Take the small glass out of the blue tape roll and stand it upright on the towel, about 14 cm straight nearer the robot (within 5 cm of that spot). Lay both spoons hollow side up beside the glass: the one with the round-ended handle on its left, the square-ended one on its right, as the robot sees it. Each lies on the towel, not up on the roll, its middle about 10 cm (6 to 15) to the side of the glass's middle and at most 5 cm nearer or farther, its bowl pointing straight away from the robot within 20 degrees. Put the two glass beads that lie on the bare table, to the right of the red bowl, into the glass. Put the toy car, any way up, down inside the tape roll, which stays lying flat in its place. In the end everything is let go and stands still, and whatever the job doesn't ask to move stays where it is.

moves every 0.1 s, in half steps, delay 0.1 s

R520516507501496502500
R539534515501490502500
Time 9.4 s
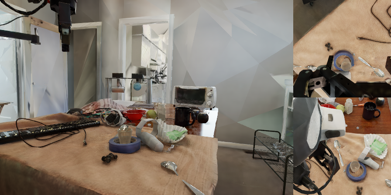C505 R437478376507600493454509589088e383392273

R577566527503480503500
R611590537503474503500
R635610543502468506493
R645620549500466506493
R644626553500464508492
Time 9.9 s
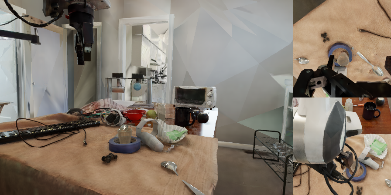C505 R451491381506600497444506583084e392389283

R642626560502462508500
R622630555502462508495
R602636550502462506500
R568616538502468506500
R543594528501474504500
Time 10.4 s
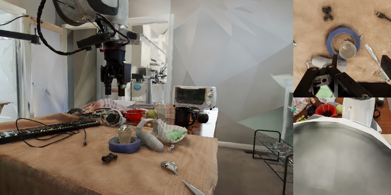C505 R474519388500600499426501567075e415390303

R526552520502484501500
R518520514501490498500
R517498510501494496500
R516490506501494496500
R514490505501496496500
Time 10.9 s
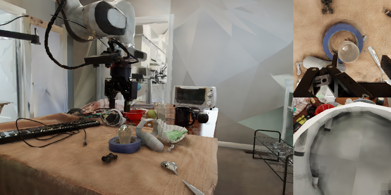C505 R475526390499600499423499564075e423393309

R513492503
R511494501
R508496500
R506498498
hold
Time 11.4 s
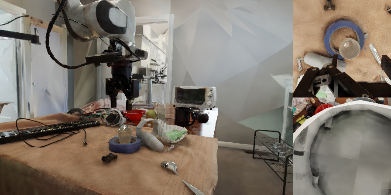C505 R477525391500600500422500562075e423393309

hold
hold
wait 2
R504522501
R509546502
R513576501
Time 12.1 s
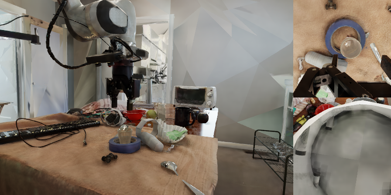C505 R478526391501600500421501562075e425393311

R515600502501500502500
R511604501
R507600502
R503584503
R502568506
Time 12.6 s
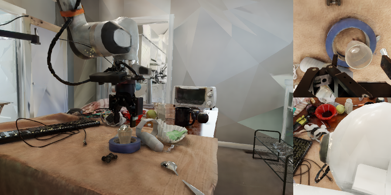C505 R480542390500600500420500560075e433398316

R500544508
R501524510
R501512510
R500506508
R500504506
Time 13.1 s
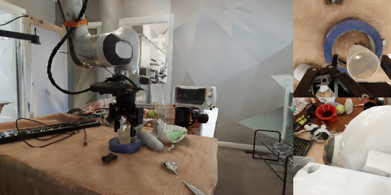C505 R480547390500600501420500560075e436401320

R497506505
R497506505
R497506505
R499504502
hold
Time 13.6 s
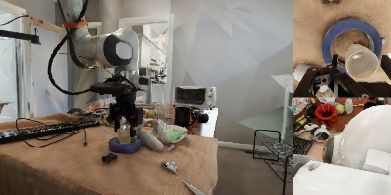C505 R480548391500600500421500562075e436401320

hold
hold
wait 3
R500498500500498500460
R500498500500500500460
R500498500500500500460
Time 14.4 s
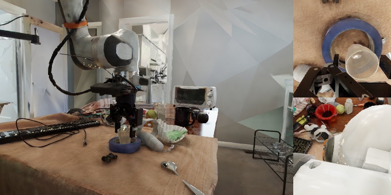C505 R480548391500600500422500562067e437401320

R499498498500500500460
R499498498500500500460
R499498498500500500460
R499498498500500500460
hold
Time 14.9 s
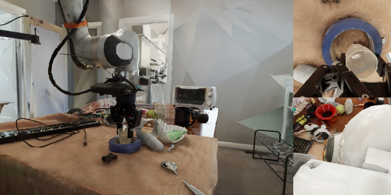C505 R480548391500600500421500562052e436401320

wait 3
R499476498
R499452498
R493424487
R483402475
R454418434
R427442395
R408470361
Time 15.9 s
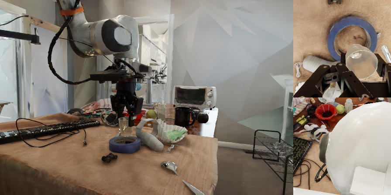C505 R480537389502600501422501562052e429396314

R401484344
R405492345
R409496350
R430518382
R450538412
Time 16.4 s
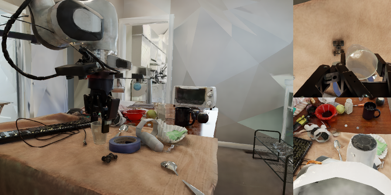C505 R464536364499600498422500562052e415389301

R474550447
R489556474
R499550490
R503546497
R504534501
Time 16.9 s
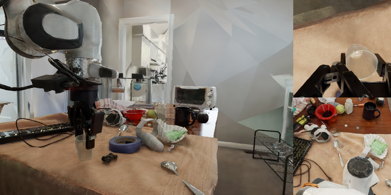C505 R458544355501600500422500562052e413389299

R504522501
R505512503
R505506505
R507504504
R507504504
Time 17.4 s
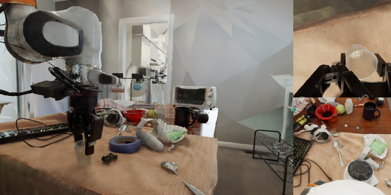C505 R458547355500600500422500562052e417390302

R505504505
R503504503
R501504504
R501504502
R498504501
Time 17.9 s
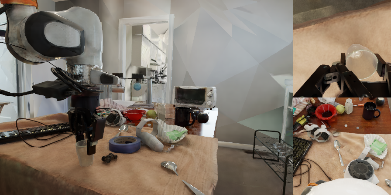C505 R459547355500600500421500562052e417390302

hold
hold
R498502501501500502520
R498502501501500502520
R498502501501500502520
R498502501500500500513
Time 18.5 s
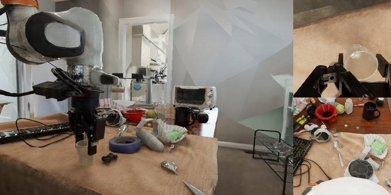C505 R459548355500600500421500562068e418390303

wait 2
R500496500
R499496498
R499496498
R499496498
R499496498
R499496498
R499468498
R499442498
R520414507498496501495
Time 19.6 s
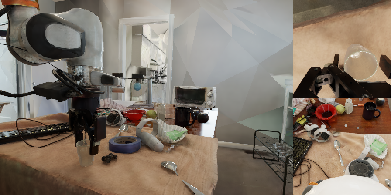C505 R459547356500600501422500562071e417390302

R539394517499492502495
R568436532499490502486
R589488539499488502489
R569538525497490505488
R546574511496492507500
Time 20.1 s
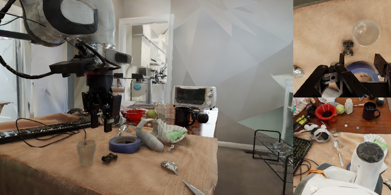C505 R469534361503600502419501559055e411388297

R524568506496494507500
R514550505497494505500
R511528503499496502500
R511514501
R512508499
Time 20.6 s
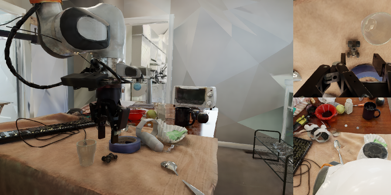C505 R472542362500600501418500558051e421391304

R510508497
R508508498
R506508498
R502506501
R501504502
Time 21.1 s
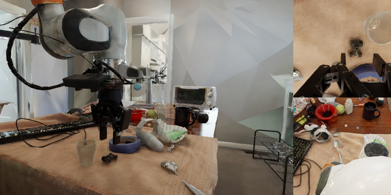C505 R474543362500600500418500557051e422391304

hold
hold
hold
hold
R500516500498502501500
R501534502
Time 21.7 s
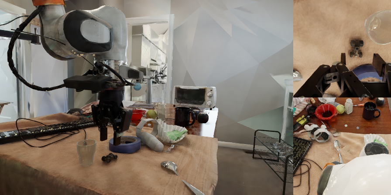C505 R474543362500600500417500556051e424392306

R501546504498506501500
R502552506499506502500
R500548506501506502500
R500542506501506502500
R497534503
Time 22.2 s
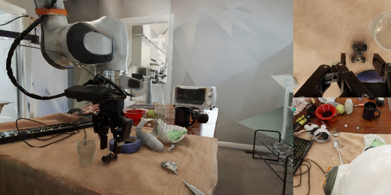C505 R474550362500600500417500556051e429394309

R496528499
R496518499
R496510501
R497504503
R497500505
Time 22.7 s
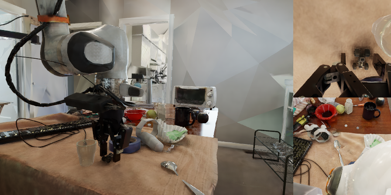C505 R474555361499600500418499557051e433396311

R497500503
hold
hold
hold
hold
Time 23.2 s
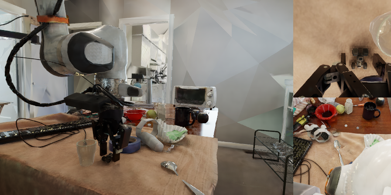C505 R474555362499600500419500558051e433396312

R500504500500500500488
R500508500500500500488
R500508500500500500460
R500506500500500500461
R500504500500500500462
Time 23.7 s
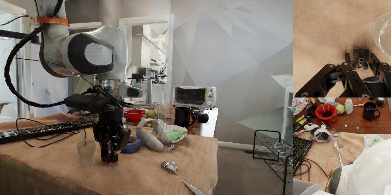C505 R474555362500600500419500558033e433396312

R501502502500500500473
R501500502500500500475
R501500502500500500475
R500500500500500500475
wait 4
R500476500
R500452500
R504420514
R503390526
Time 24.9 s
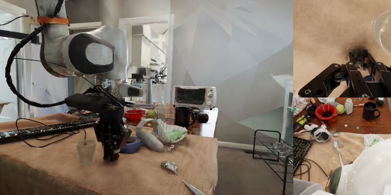C505 R475554363500600500419500559025e433396312

R510402563
R518424591
R520462608
R520492617497500505490
R514522592496500507490
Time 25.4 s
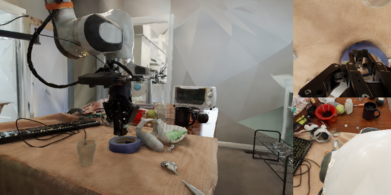C505 R480540379503600502419501558025e428394310

R509542566496500507490
R505538534496500507490
R502524514495500505490
R500508506
R499496502
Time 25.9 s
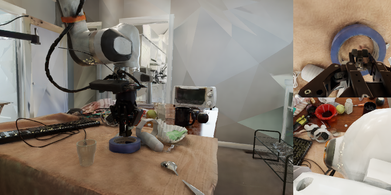C505 R481546387500600500419500558025e435399317

R498492501
R496492499
R495494497
R495494497
R495496497
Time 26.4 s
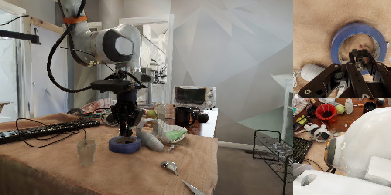C505 R481545387500600500419500558025e435399317

R498496499
R498496499
R499496498
R501496496
R501496496
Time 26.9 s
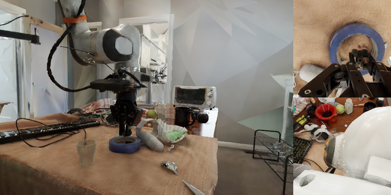C505 R481545387499600499419500558025e435399317

R501498498
hold
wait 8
R500516500
R501530502
R503544503
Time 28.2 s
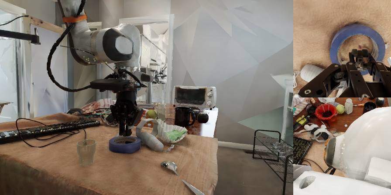C505 R481545387499600499418500558025e436399318

R506558509
R510564514
R512566515
R515552517504502499514
R515536519503502497508
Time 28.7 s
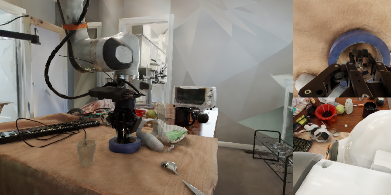C505 R480552385499600498418500557025e438402320

R516522521503502497508
R516516521
R514514521
R513514519
R510514516
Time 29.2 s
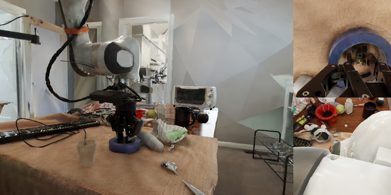C505 R481554386499600498418500558033e440403321

R507512511
R503508505
R502504501
R497472497
R493442489
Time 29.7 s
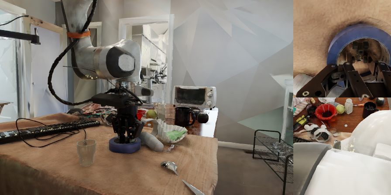C505 R482556388500600499419500558033e440404322

R491394490500490500500
R486354485500480500500
R470344520499464502500
R456350553499454504500
R439398599499452504506
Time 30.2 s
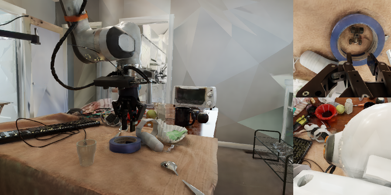C505 R482537393503600500412502547033e434399318

R432442634498454507506
R432494644498456507507
R443530643496456507500
R465556602494460508500
R483568562494466508500
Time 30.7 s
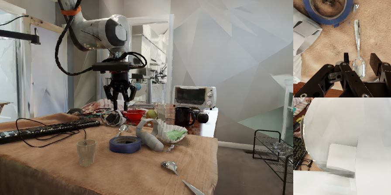C505 R470531419503600502403502522042e432401323

R499550527495476505500
R503526510495486505500
R503504503499490502500
R502492499499492502500
R499488496499494502500
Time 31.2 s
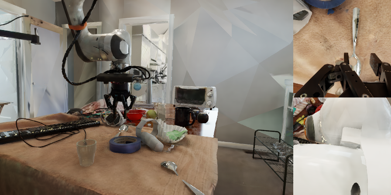C505 R470539423501600501401501515042e437407330

R498490494499494502500
R496492493
R496492493
R494494493
R495494495
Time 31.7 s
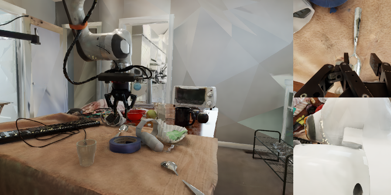C505 R471538423501600500401501512042e438407330

R495494497
R495496497
R498496499
hold
hold
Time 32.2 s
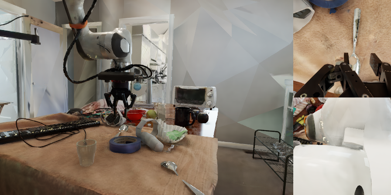C505 R471538423500600500401500512042e438407329

hold
hold
hold
hold
hold
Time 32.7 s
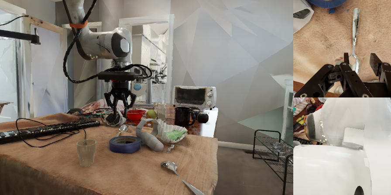C505 R470538422500600500401500512042e438407329

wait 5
R500526492499500498494
R500552485499500498494
R502572483499500498492
R506582490
R508580500
R510574508503498495500
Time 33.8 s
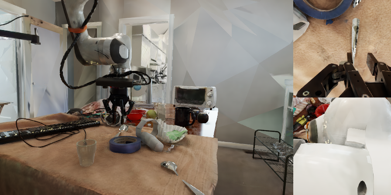C505 R469545418498600498401499513032e439408330

R510560514503498495500
R509548518503498495500
R508540521502500493500
R509536520504500493500
R510534522504500493500
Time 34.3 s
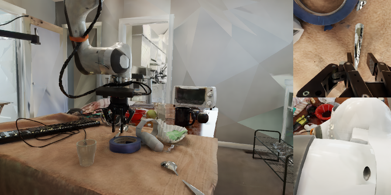C505 R469553417498600498401498512032e442411333

R509536520502500493500
R509532520503502495500
R509526520503502495500
R510522522502502493500
R510518522502502493500
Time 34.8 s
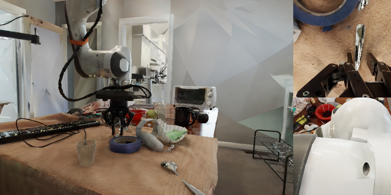C505 R469555416498600499401498511032e442413334

R510518522502502493500
R512518522502502493500
R509516518
R506514515
R503514512
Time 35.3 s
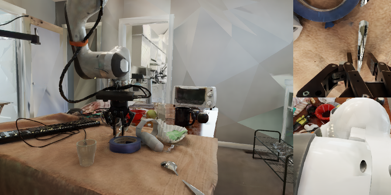C505 R470556418501600499401501512032e442413335

R500516508
R500516508
R498516509
R498516509
R498516507501500502468
R498516507501500502468
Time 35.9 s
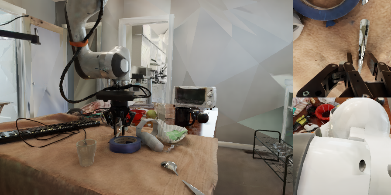C505 R471556418501600499401501512028e442413335

R498516507501500502472
R497514505501500502482
R499512504501500502491
R499512502501500502491
R499512502501500502491
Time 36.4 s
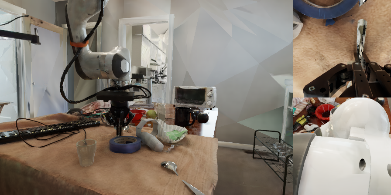C505 R471556419501600499401501512009e442413334

R499512502
R499512502
R499512502
R499512502
R499484502
R499456502
R499406502501508502491
R495360497501516502491
R498336453499528502491
R501334409497536503491
R505376352497536503491
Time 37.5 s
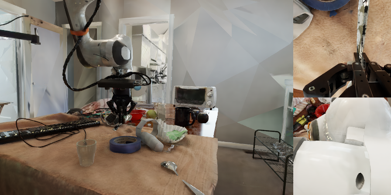C505 R473541421502600502402501520009e438408330

R505422308497534503491
R503460284495534503491
R502478278497532503491
R505484284501530502491
R507482289502528499491
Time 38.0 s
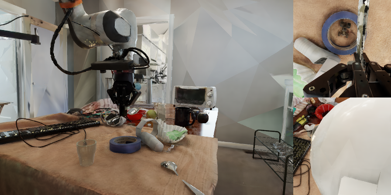C505 R479531388500600498410501544009e427394311

R507482291504528499491
R506482296504528499491
R501508324504524499491
R497534354503520497491
R490568406504512499491
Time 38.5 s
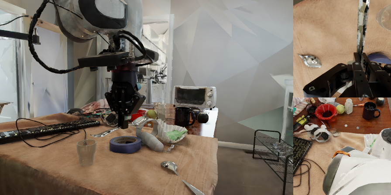C505 R484532357500600498419501559009e419390300

R485594444504506499491
R487596473
R492592486
R495572489
R499552490
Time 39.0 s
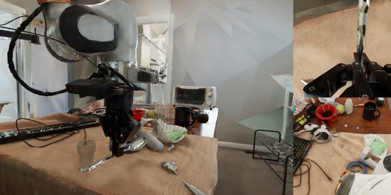C505 R482547348501600500422501562009e426392303

R502534493
R507524494
R507514494
R505506495
R505502495
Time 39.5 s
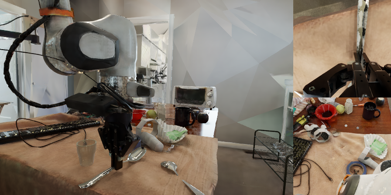C505 R482554348500600500421500562009e433395306

R503500495
R502500493
R502500493
R502500493
R502500493
R500500494
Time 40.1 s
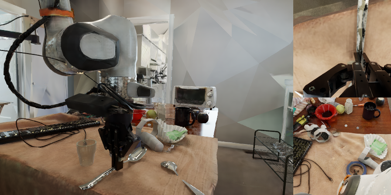C505 R482554348501600500422501562009e433395306

R499500496
hold
hold
hold
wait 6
R498500501500498500515
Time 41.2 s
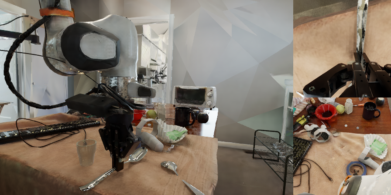C505 R482554347501600500422501562009e434395306

R498500501500498500515
R500500500500500500514
R500498500500500500505
hold
hold
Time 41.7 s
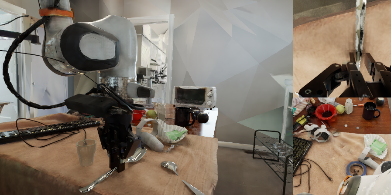C505 R482554347500600500422501562024e432394305

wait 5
R502474499500498500500
R502450499500494500500
R504424499500472500500
R503404495498452501500
R521410494499436502500
R537422492499430502500
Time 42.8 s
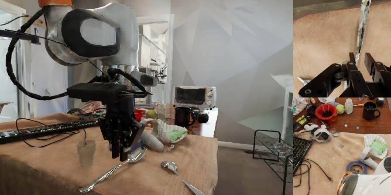C505 R484546348502600500413502550024e427392303

R573446493501426502508
R601468492501426504508
R618486492500424506511
R623500495498424507505
R622510501498424509508
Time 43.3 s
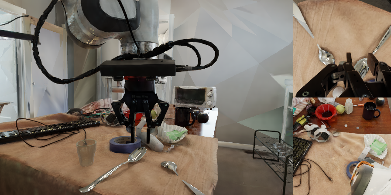C505 R501535345504600500400504500037e426391300

R623516503498424507505
R605518506498436507505
R586518504498448507500
R553516505498466507500
R530512504498480507500
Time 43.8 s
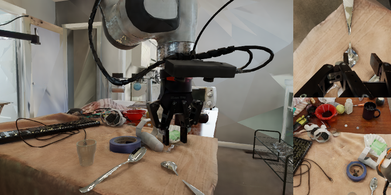C505 R518536345503600501406503465043e436395302

R514508505497488505500
R505506503497492505500
R502504501497494505500
R502506501497496505500
R503504503
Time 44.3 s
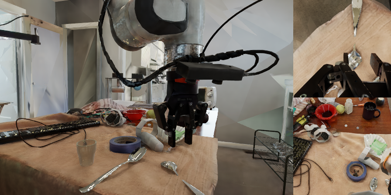C505 R520536345501600501408501460043e439396302

R503504503
R502504501
hold
hold
hold
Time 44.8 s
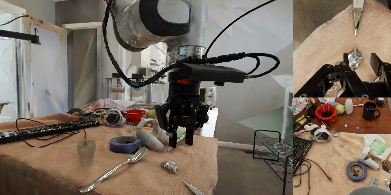C505 R521537345500600500409500459043e440397303

hold
hold
R495518505487498499500
R492538510475498498500
R491560519460500496492
R493576527453500496492
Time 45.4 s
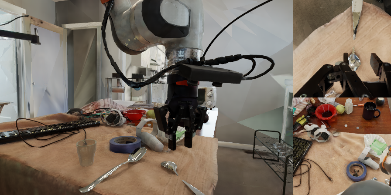C505 R520539345500600492410497457042e442398305

R498572525464502497494
R505564519477504498500
R512552507489506497500
R514544498495506497500
R510534499497504497500
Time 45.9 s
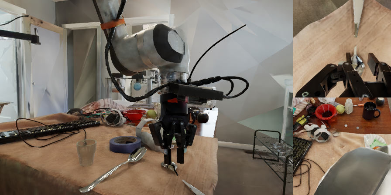C505 R518551348501596473411489457035e449405315

R507528504
R504524509
R503524510503504497500
R503526510503504497500
R503530510503504497500
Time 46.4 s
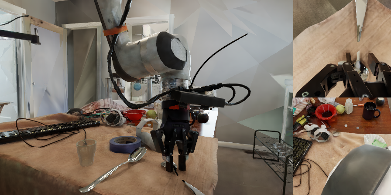C505 R519554347501596471410488457035e451408316

R503530510503504497500
R503530510503504497500
R503532510503504497484
R503534510503504497484
R500538508503504497472
R493540506503504497483
R491540504503504497481
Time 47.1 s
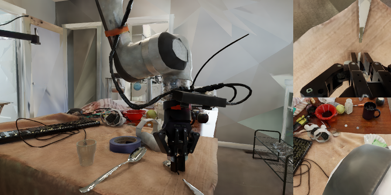C505 R520554348502596471410489457011e452408317

R489538505504504499489
R489538505504504499490
R486538504502504499491
R486538504502504499491
R486538504
R486538504
R486538504
R486538504
R486538504
R486538504
R486538504
R486538504
R486538504
R486538504
R486538504
R486538504
R488522503
R490506503
R492486502
R492468502
R492452502
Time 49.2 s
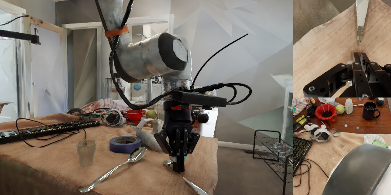C505 R521554348502596471410489458009e451408316

R492438502
R489448505
R485464506
R481482507505502503491
R479492506505502505491
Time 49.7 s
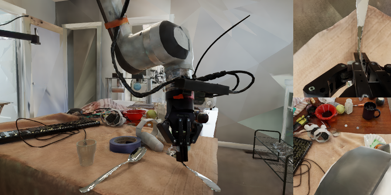C505 R522547347504595470410491458009e449405315

R479494506505502505491
R482494503505500503491
R487492499
R493494498
R498496499
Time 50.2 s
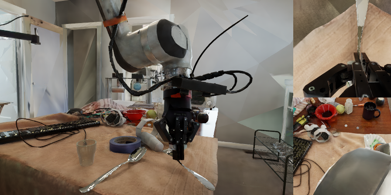C505 R520547348502596472410490458009e448405314

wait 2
R501504504
R503504503
R503504503
R503504503
R503504503
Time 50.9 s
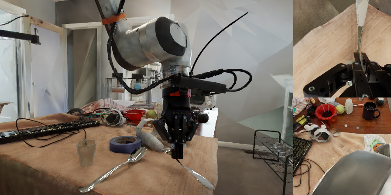C505 R519546348502596472410490458009e447404313

R502504501
R502504501
hold
hold
hold
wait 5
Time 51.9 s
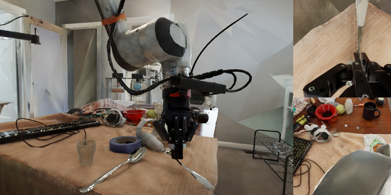C505 R519546348502596473410490458009e447404313

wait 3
R501470502496510486491
R499442502495518472491
R474420511490530453491
R445406521488536439491
R399422533486540431491
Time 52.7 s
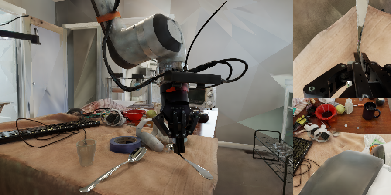C505 R520542350512594469405502468009e443402314

R371442538486542431491
R395462519489532449491
R395472519488532447491
R398474521487536441491
R384474532484540432491
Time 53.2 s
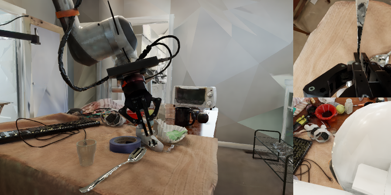C505 R500535359535583458407534488009e430397317

R372476546485542427491
R370482555484542424491
R378486561484542424491
R380490564484544424491
R377494567483546426491
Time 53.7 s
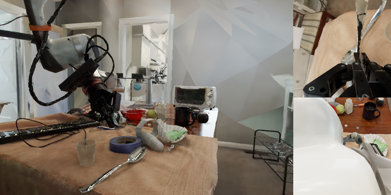C505 R473532368553560440428569505009e422402331

R381504566483548426491
R385512565483548426491
R417530553486536446491
R446542539490524463491
R477548523492514479491
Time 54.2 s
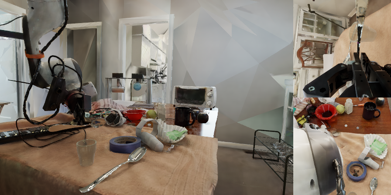C505 R451535378555533423462592513009e416421353

R493544512494510485491
R500536506495508489491
R497532505496506491491
R497516503498506492491
R495502503498504492491
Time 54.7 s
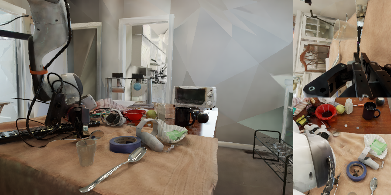C505 R450546380554529421467594512009e415432360

R495492503498504492491
R495492503498504492491
R494492502498504492491
R496492501498504492491
R496492501498502494491
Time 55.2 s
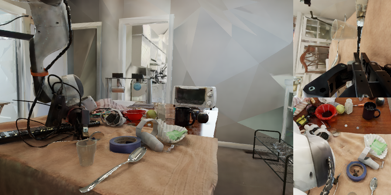C505 R450547380553528420468594512009e415434361

R496494501
R498494501
R500496500
hold
hold
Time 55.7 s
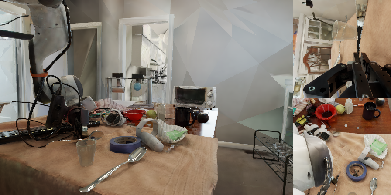C505 R449546380553527420470595512009e414435362

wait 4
R499498498500500500514
R499498498500500500509
R499498498500500500508
hold
hold
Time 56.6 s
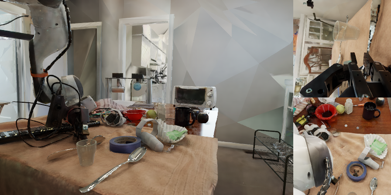C505 R449546380553526419471595512019e414435362

hold
hold
hold
hold
hold
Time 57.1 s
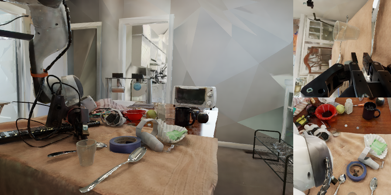C505 R449546380553526419471595512017e414435362

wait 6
R491492506
R483486513
R476478519
R471472524
R478476518
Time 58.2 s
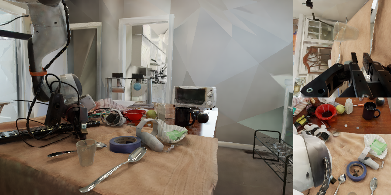C505 R447544382553528420470594513017e413434361

R488484511
R497490505
R501494502
R501496502
R501496502
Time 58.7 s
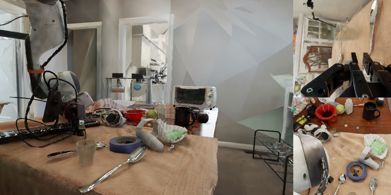C505 R445543383553528420470594513017e412433361

hold
hold
R501504502
R501506502
R501506502
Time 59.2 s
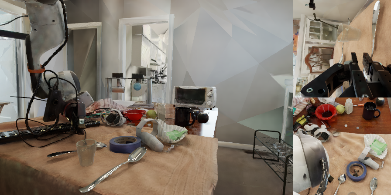C505 R445542383553527420471595513017e412434361

R501504502
hold
hold
hold
hold
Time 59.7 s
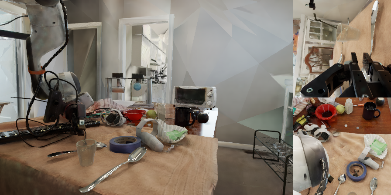C505 R445542383553527419470595512017e412434362

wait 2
R489506482512496505500
R476512465523492510500
R461518440539488515500
R452516420552484517500
R448510404558484518500
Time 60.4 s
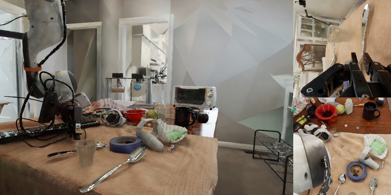C505 R440548380554540426463590522017e413427357

R447504394561482519500
R460498401554484515500
R473494414546486511500
R490492439533490506500
R500492461521492503500
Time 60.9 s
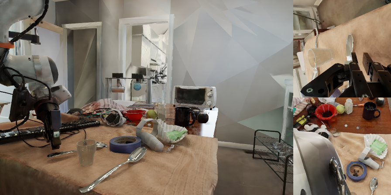C505 R431550368553562443453578541017e412409343

R505494478515494500500
R506498490511496501500
R505500495510498499500
R505502495508498500500
R505500495508498500500
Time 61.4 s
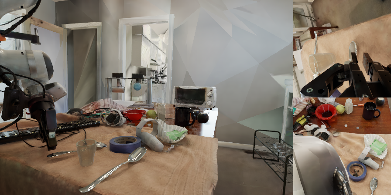C505 R431549365553566447451575544017e412404337

R503498495
R501496498
R500496500
hold
hold
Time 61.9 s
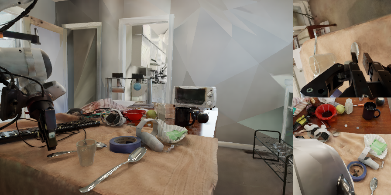C505 R431549364554567449451574546017e412403335

hold
hold
hold
hold
hold
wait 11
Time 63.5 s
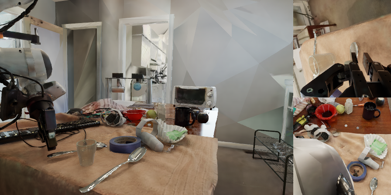C505 R431549365554567449451574546017e412403335

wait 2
R507506494498500499507
R513512488498500499507
R519516485498500499506
R522518482
R522514482
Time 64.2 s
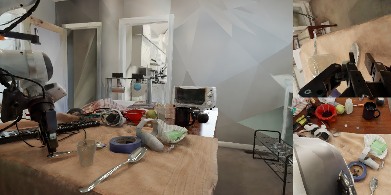C505 R433550364554566448451575545025e412404336

R520510480
R517504479
R517500477
R513500480
R511500480
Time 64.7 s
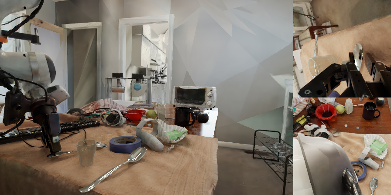C505 R435552362554566448452575544025e413404337

R508500483
R507500486
R507500486
R505500486
R505500488
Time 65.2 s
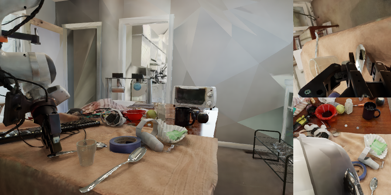C505 R436552361554566448452575544025e414404337

R502500491
R501500496
hold
hold
hold
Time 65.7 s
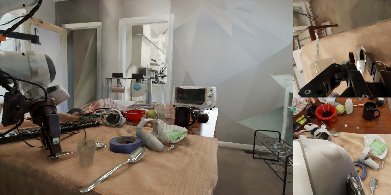C505 R437552359554566449451575545025e414403335

hold
R502500499
R503502497
R502506499
R500508500
R499512502500500500494
R497514503500500500494
R495516505500500500488
R495516505499500498494
R496514507498500499488
R496512507498500499493
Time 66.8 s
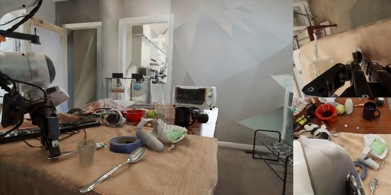C505 R436553359554567449451574546013e414403336

R496510507498500499486
R498510507498500499492
R498508509498500499493
R499506511
R499506511
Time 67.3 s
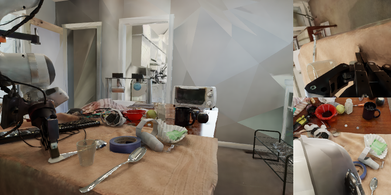C505 R436554359554567449451574546004e414404336

R498504509
R498504507
R497504505
R497504505
R497504505
R497504505
R497504505
R497504505
R497504505
R497504505
R497504505
R497504505
R497504505
R497488505500500500496
R495472503503498503496
R493468504517498518496
R490466503530496534496
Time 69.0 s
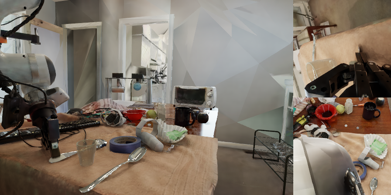C505 R436554360554568450451574547004e414403335

R488464495539496548496
R488462487545496554496
R487460481547494554496
R488460476549494553496
R488464476549494551496
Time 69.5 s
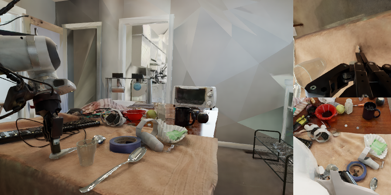C505 R434552363531590470433543560004e415394319

R490468478548494549496
R495474483548494547496
R498478486548494547496
R497482490548492547496
R493484496551492551496
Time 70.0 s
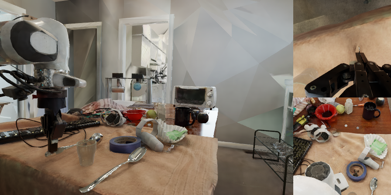C505 R433550361499600497425502566004e413390305

R487488499556492558496
R486490502564492564496e529502490
R483494505564492564496e535506505
R480496518564494564496e539510523
R481502532559494551496e533514541
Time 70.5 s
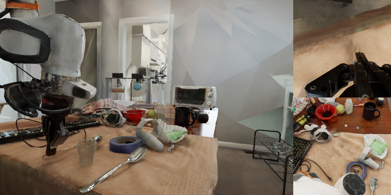C505 R433550356473595514428470563003e415390304

R487510538547496535496e525518557
R497512536532496519496
R501510529517496508496
R496504526509496504496
R492498523509498502496
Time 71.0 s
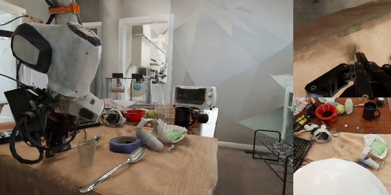C505 R432552359460587530433450555003e419391308

R492496519509500502496
R492496519507500502496
R493496514505500503496
R496498509
hold
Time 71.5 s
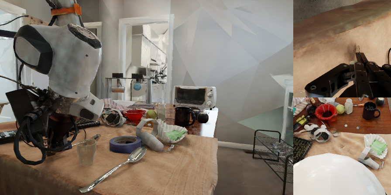C505 R431552361459585532433448553003e419392310

hold
hold
hold
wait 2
R499498498500500500535
R499498498500500500535
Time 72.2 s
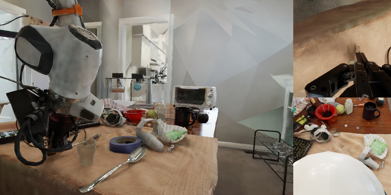C505 R432552361459585532434448553004e419392310

R499498498500500500534
R499498498500500500529
R499498498500500500519
R499498498500500500510
hold
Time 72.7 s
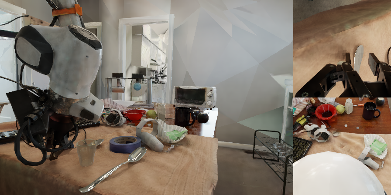C505 R432552361459585532434448553037e419392310

hold
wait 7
R499474498
R499448498
R502408499490500484500
R502374501479502468500
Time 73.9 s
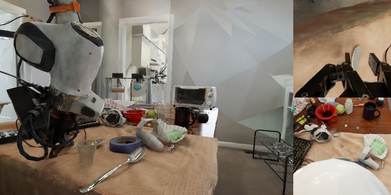C505 R432548360458586529432449553038e417391302

R519360532476504455500e413484302
R535354561474504447500e401492350
R567386604481504451500e436494455
R591424635487504460500e482498550
R603466655491502475500
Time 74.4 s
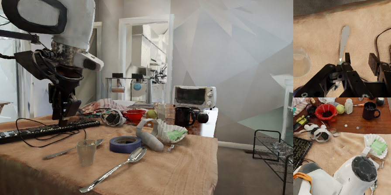C505 R437528369478596519423471556038e410388284

R605504665490498486500
R609530670487496491500
R606542677487494491500
R602544682488494493500
R598542685488494493500
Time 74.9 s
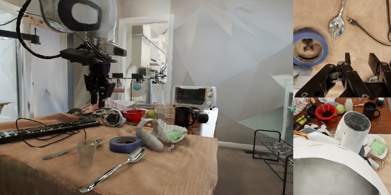C505 R457522397491598519419481556038e415390302

R597538688488494495500
R597536688490494494500
R597536688492494494505
R597538688492494494505
R595540690492494492500
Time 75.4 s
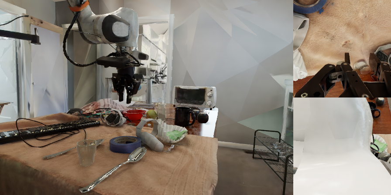C505 R477522427497598517416488553041e425401327

R595542690492494492500
R596550692492492492500e574682640
R590558685492492492500e574706633
R563560647495496495500
R551590631498496494500
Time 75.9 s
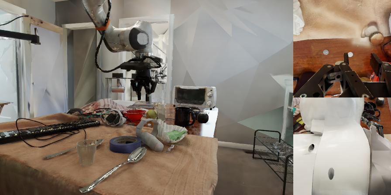C505 R495524454503599514413496549043e435421347

R539616616498496494500
R516628585497496497500
R501630560497496497500
R490600540
R485564529
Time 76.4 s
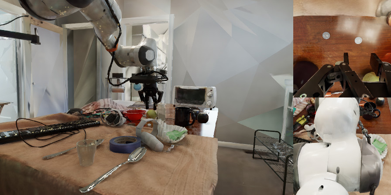C505 R504540468508599513412501547043e441445358

R482538525
R480528520
R477528516
R476534512
R478534510
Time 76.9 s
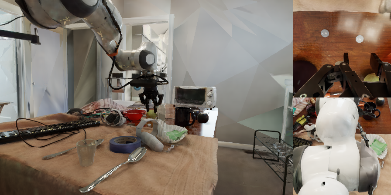C505 R504540470509599514412502547043e441450359

R481526507
R489512505
R497500503
R500492500
R499492498
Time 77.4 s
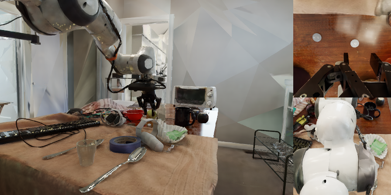C505 R502545471508599513412501547043e441453360

R499496498
R499500496
R499500496
R499500496
R499500496
R499500496
R499500496
R499500496
R499500496
R499500496
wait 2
R499496498
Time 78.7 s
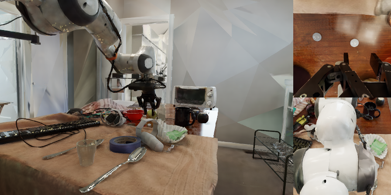C505 R502545471508599513412501547043e441453360

R499496498
R500496500
hold
hold
hold
hold
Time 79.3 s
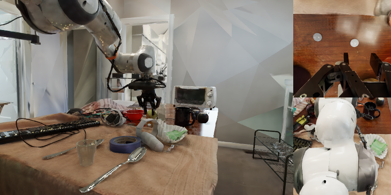C505 R502544471508599513412501547043e441453360

R504518499502500499489
R505534497504500501489
R506544498504500501492
R506546500
R504544507506500498500
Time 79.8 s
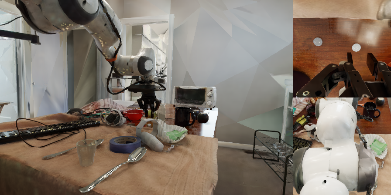C505 R502548469507599512412501547031e441453360

R503542512508498498500
R504538514508498498500
R502532514506498500500
R502526514506498500500
R502524516506498500500
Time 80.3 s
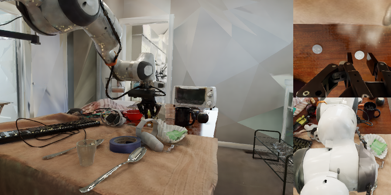C505 R502553468508599513412501548031e442454360

R503524518506498500500
R505524517506498500500
R505520517506498500500
R505516517506498500500
R505514519506498500500
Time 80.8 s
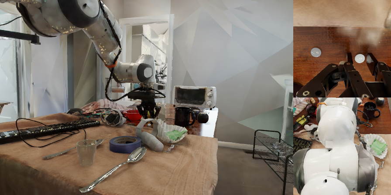C505 R502555468508599512412501548031e442455360

R505512519506498500500
R505512519508498500500
R505512519508498500500
R504510515506498500500
R503508512
R503502510
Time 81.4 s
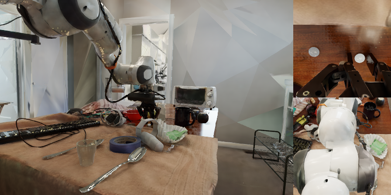C505 R502557469509599515412501547031e442456360

R502498508
R499498504
hold
hold
hold
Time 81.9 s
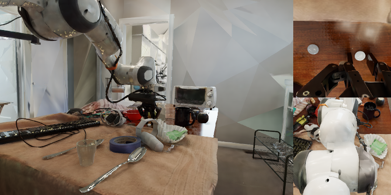C505 R503557471508598516412500547031e442457360

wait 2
R499502498
R499506498
R499508498498500501495
R499510498498500501495
R500506500500500500470
R500504500500500500473
R499506498500500500477
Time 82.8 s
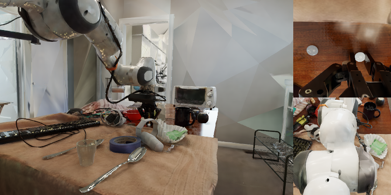C505 R503558471508598516412499547017e442458360

R499506498500500500483
R499506498500500500483
R499506498500500500483
R499506498
R499506498
R499506498
R499506498
R499478498
R499450498
R499404498498502501490
R499358496496504501490
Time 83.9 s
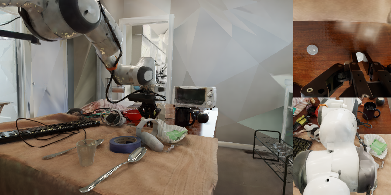C505 R503556471508598517412499547017e442456360

R487332466491506504490
R475322436487508505490
R458364387487510505490
R454414382487510505490
R439452340485512506490
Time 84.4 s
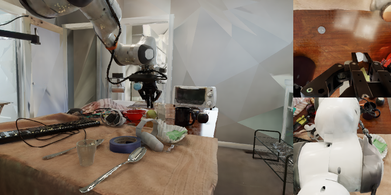C505 R502532469507598516412498547017e440441356

R430474312486512504490
R419482288488514503490
R409484265488514503490
R397496244485514506490
R390510231483514507490
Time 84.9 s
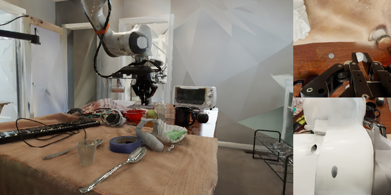C505 R493526442506599512414499551017e433415341

R388516230485514506490
R393504243489512505490
R402486261492512502490
R407474272494510500490
R411472279496510499490
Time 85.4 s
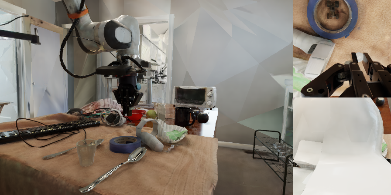C505 R479532404501600504417499556017e425398322

R410474284496510499490
R411476288496510499490
R420494306498510499490
R430510326499510498490
R449528377501508498490
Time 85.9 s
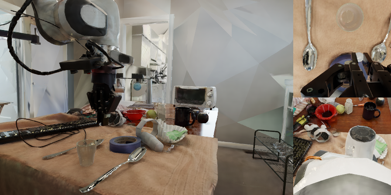C505 R464533365499600498420500560017e416389298

R467538422501506498490e482496470
R482526461
R493512481
R498502492
R501498496
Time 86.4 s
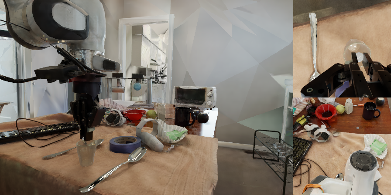C505 R459538356499600499421500561017e413388292

R501496496
R499496496
R499496496
R499496496
R499496498
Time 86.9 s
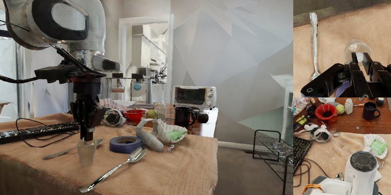C505 R460539355499600499421500562017e413388293

R499496498
R499496498
R499496498
hold
hold
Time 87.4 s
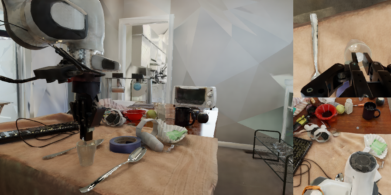C505 R460538355500600499422501562017e413388292

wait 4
R500508500
R501514502
R501520502
R503526503
R503532505
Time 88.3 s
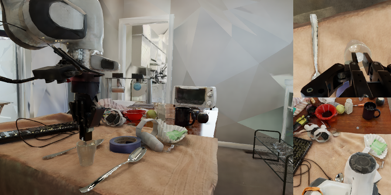C505 R459539355500600499422501562017e413388292

R503534505
R503528505
R503522505
R504514507501500502514
R504510507501500502505
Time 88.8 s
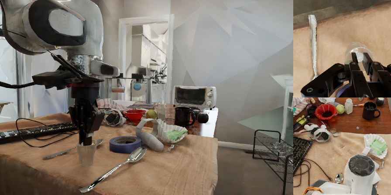C505 R459542355500600499421501562017e415389295

R504510507501500502505
R503510505
R501512504
R503508505
R502508506
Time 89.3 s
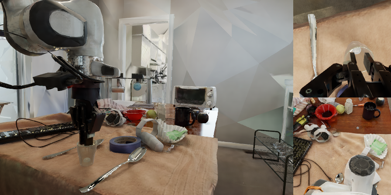C505 R460542355500600499422501563021e415389296

R501508504
R501506504
R501506502
R499506502
R499480502
R499454502
R510418522502498499500
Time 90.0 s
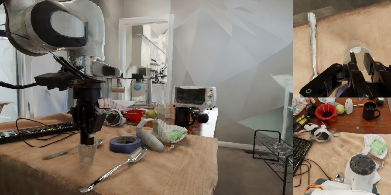C505 R460542356500600500422500562021e415389296

R521386542503496497500
R545398583505496497500
R561422614503496497500
R571458636502496499505
R578486649498496501505
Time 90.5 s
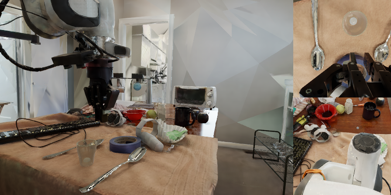C505 R468527368503600504421500562022e413388293

R584506656496494501506
R587514659496494501500
R588514663497494503500
R589510665497494503500
R589506667499494502500
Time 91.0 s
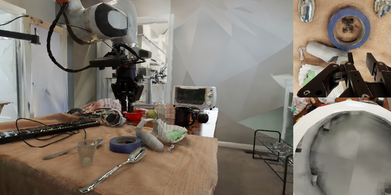C505 R484526396505600507420500560029e423394313

R589502667
R589502667499496502507
R591500666501496502507
R594500668501496502507
R596500667501496502500
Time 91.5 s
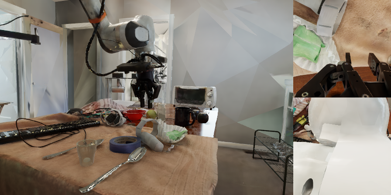C505 R500527425507599508419501558036e434408334

R596512667501496502505
R595522663502496501500
R571522622
R559546600504496499500
R546568581504496499500
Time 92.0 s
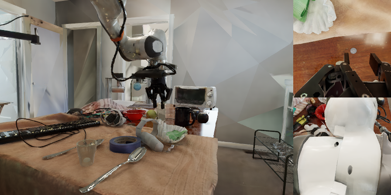C505 R514532450508599509418501557041e443432350

R531572554
R519568534
R512536522
R508504516
R507482513e513508495
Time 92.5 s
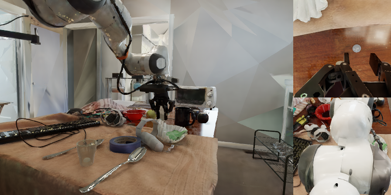C505 R518547457509599510417502556041e447449355

R504474509e513498493
R505476505
R506478498
R503484497
R499490498
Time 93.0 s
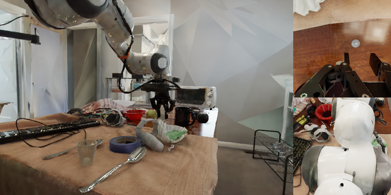C505 R519545459508599512417500556041e449451355

R497496497
hold
hold
hold
hold
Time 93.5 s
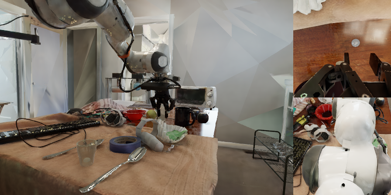C505 R519544459508599511416500555041e449451355

R499510496502522499500
R499520496502542499500
R499526496502556499491
R499530498501562498491
R501536502501544496493
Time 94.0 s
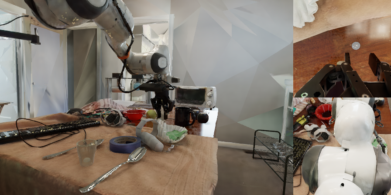C505 R518547457508599508432499574032e449452355

R502540506503526495500
R504542507505512495500
R508540508507506494500
R510532508505502495500
R508524508505502495500
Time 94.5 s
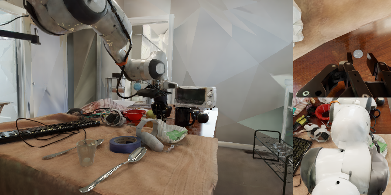C505 R518553457510599507440500580032e448454356

R506516509505502495500
R507514511505502495500
R507514511505500495500
R506514509505500495500
R507512511505500495500
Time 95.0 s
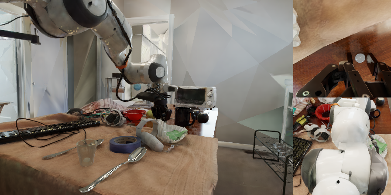C505 R518556457510599507441501580032e448456357

R506508509505500495500
R506504509505500495500
R506502509505500495500
R504502509
R504502507
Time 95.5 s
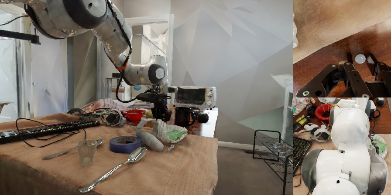C505 R519557457512599508440501580032e448456357

R502502506
hold
hold
hold
hold
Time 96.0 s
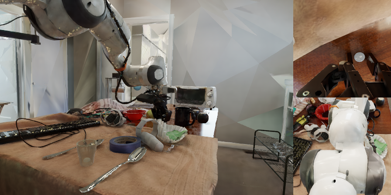C505 R519558458513599509441500581031e447456357

hold
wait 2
R498502499501500502495
R498504499501500502495
R498504499501500502470
R498504499499500502473
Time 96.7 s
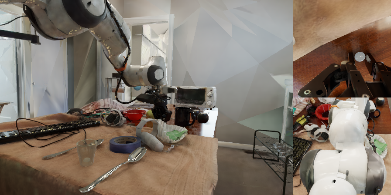C505 R519558458513599510441500581023e447456357

R498506499499500502477
R498506499499498502483
R498506499499498502483
R498506499499498502483
R498506499
R498506499
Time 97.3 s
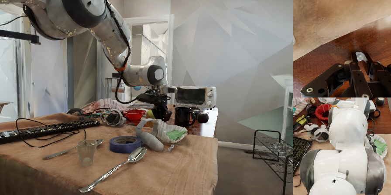C505 R519558458513599510441500581017e447456357

R498506499
R498506499
R498478499
R500452500
R500406500
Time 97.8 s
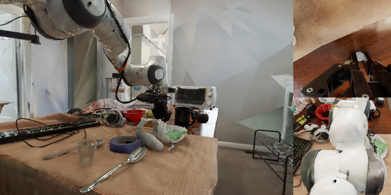C505 R519558458512599509441500580017e447456357

R501362502500496500490
R489332480499492502490
R477320459497490503490
R450360414495490505490
R447412408495492503490
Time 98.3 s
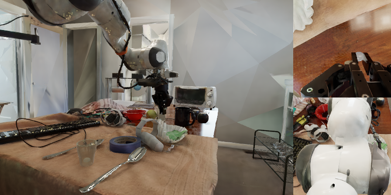C505 R519537458511599509437500578017e446445354

R423446371493492504490
R408472346495492503490
R395480321496490501490
R384480303496490501490
R373486285496490501490
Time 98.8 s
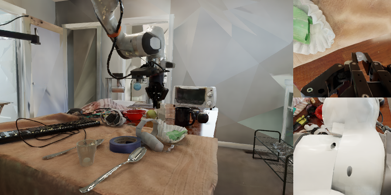C505 R509529440506600506433499574017e440422344

R368496274494490502490
R367500270494488502490
R374494279496488499490
R383482291499488498490
R389476300503488495490
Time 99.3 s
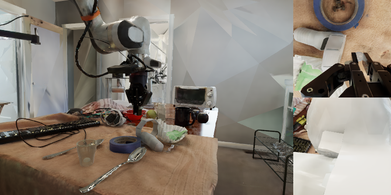C505 R488532405500600501429500570017e429401325

R396474302503488495490
R397476304503488495490
R398478308505490497490
R407496328505490497490
R416514346507490496490
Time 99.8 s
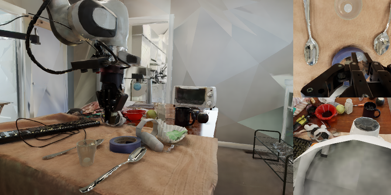C505 R469532372497600496424500565017e419390303

R443530395509494494490
R466540434509496494490
R487526468508498492490
R500512485506498492490
R507502496506498492490
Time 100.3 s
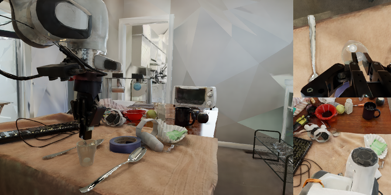C505 R458538356496600497422499562017e413388293

R510498497506500492490
R510498497506500492490
R510498497507500494490
R505498495505500495490
R503496495
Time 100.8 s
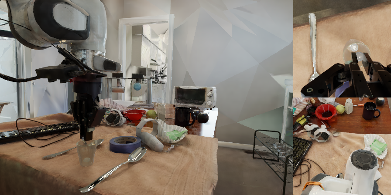C505 R460539356498600499421500562017e413388293

R499494498
R498494501
R498494501
R498494501
hold
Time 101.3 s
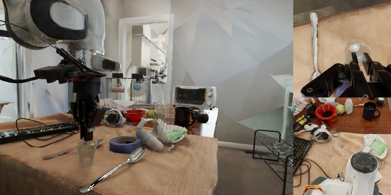C505 R460538355500600500421500562017e413388292

hold
hold
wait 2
R500510500
R500516500
R501524502
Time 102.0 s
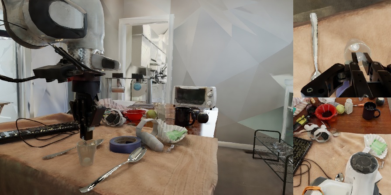C505 R459538355500600500421500562017e413388292

R503530503
R503534505
R504536507
R504530507
R504522507
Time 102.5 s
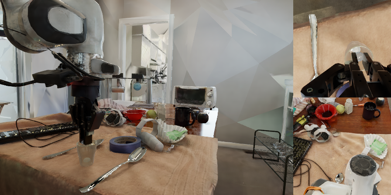C505 R459541355500600500421500562017e414388294

R502516508501500502514
R504512509501500502505
R503510510501500502505
R503510510
R499512504
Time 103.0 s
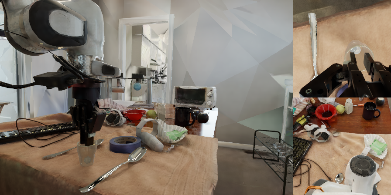C505 R460542355500600500421500562021e415389296

R500510506
R499510504
R499510504
R501510502
R501510502
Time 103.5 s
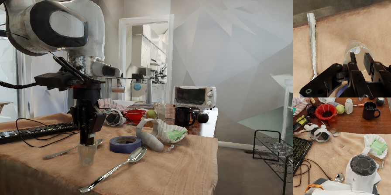C505 R460542356500600500422500563021e415389295

R500488500
R498468501
R498430501498498501532
R498394501498498501532
R498370501500498500540
R497360497501498498540
R496382491501498498540
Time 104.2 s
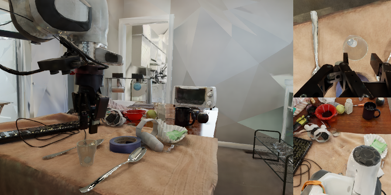C505 R460531357498600500422499563049e410388287

R495406487499498496535
R496440485497498497525
R498466486495498497515
R500480485495500495506
R503488487495500495500
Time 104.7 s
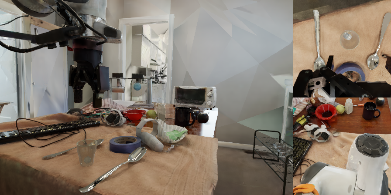C505 R459519357498600502422497562088e403389275

R503488487495500495500
R503488487495500495500
R503488489
R504490491
R503494495
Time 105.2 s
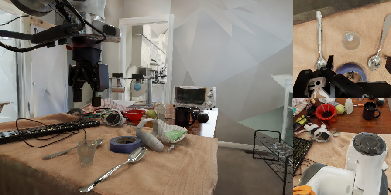C505 R460517356500600500422500562088e402389274

R501498498
hold
hold
hold
hold
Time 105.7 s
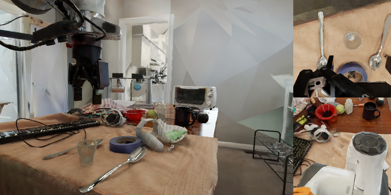C505 R460517356500600500422500562088e401389273

hold
hold
hold
hold
hold
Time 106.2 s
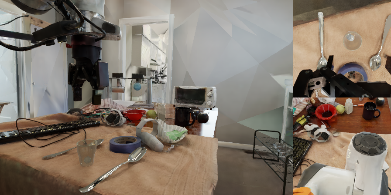C505 R460517356500600500422500562088e401389273

hold
hold
hold
hold
hold
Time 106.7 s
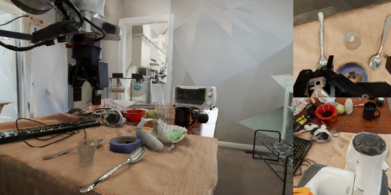C505 R460517355500600500422500562088e401389273

done
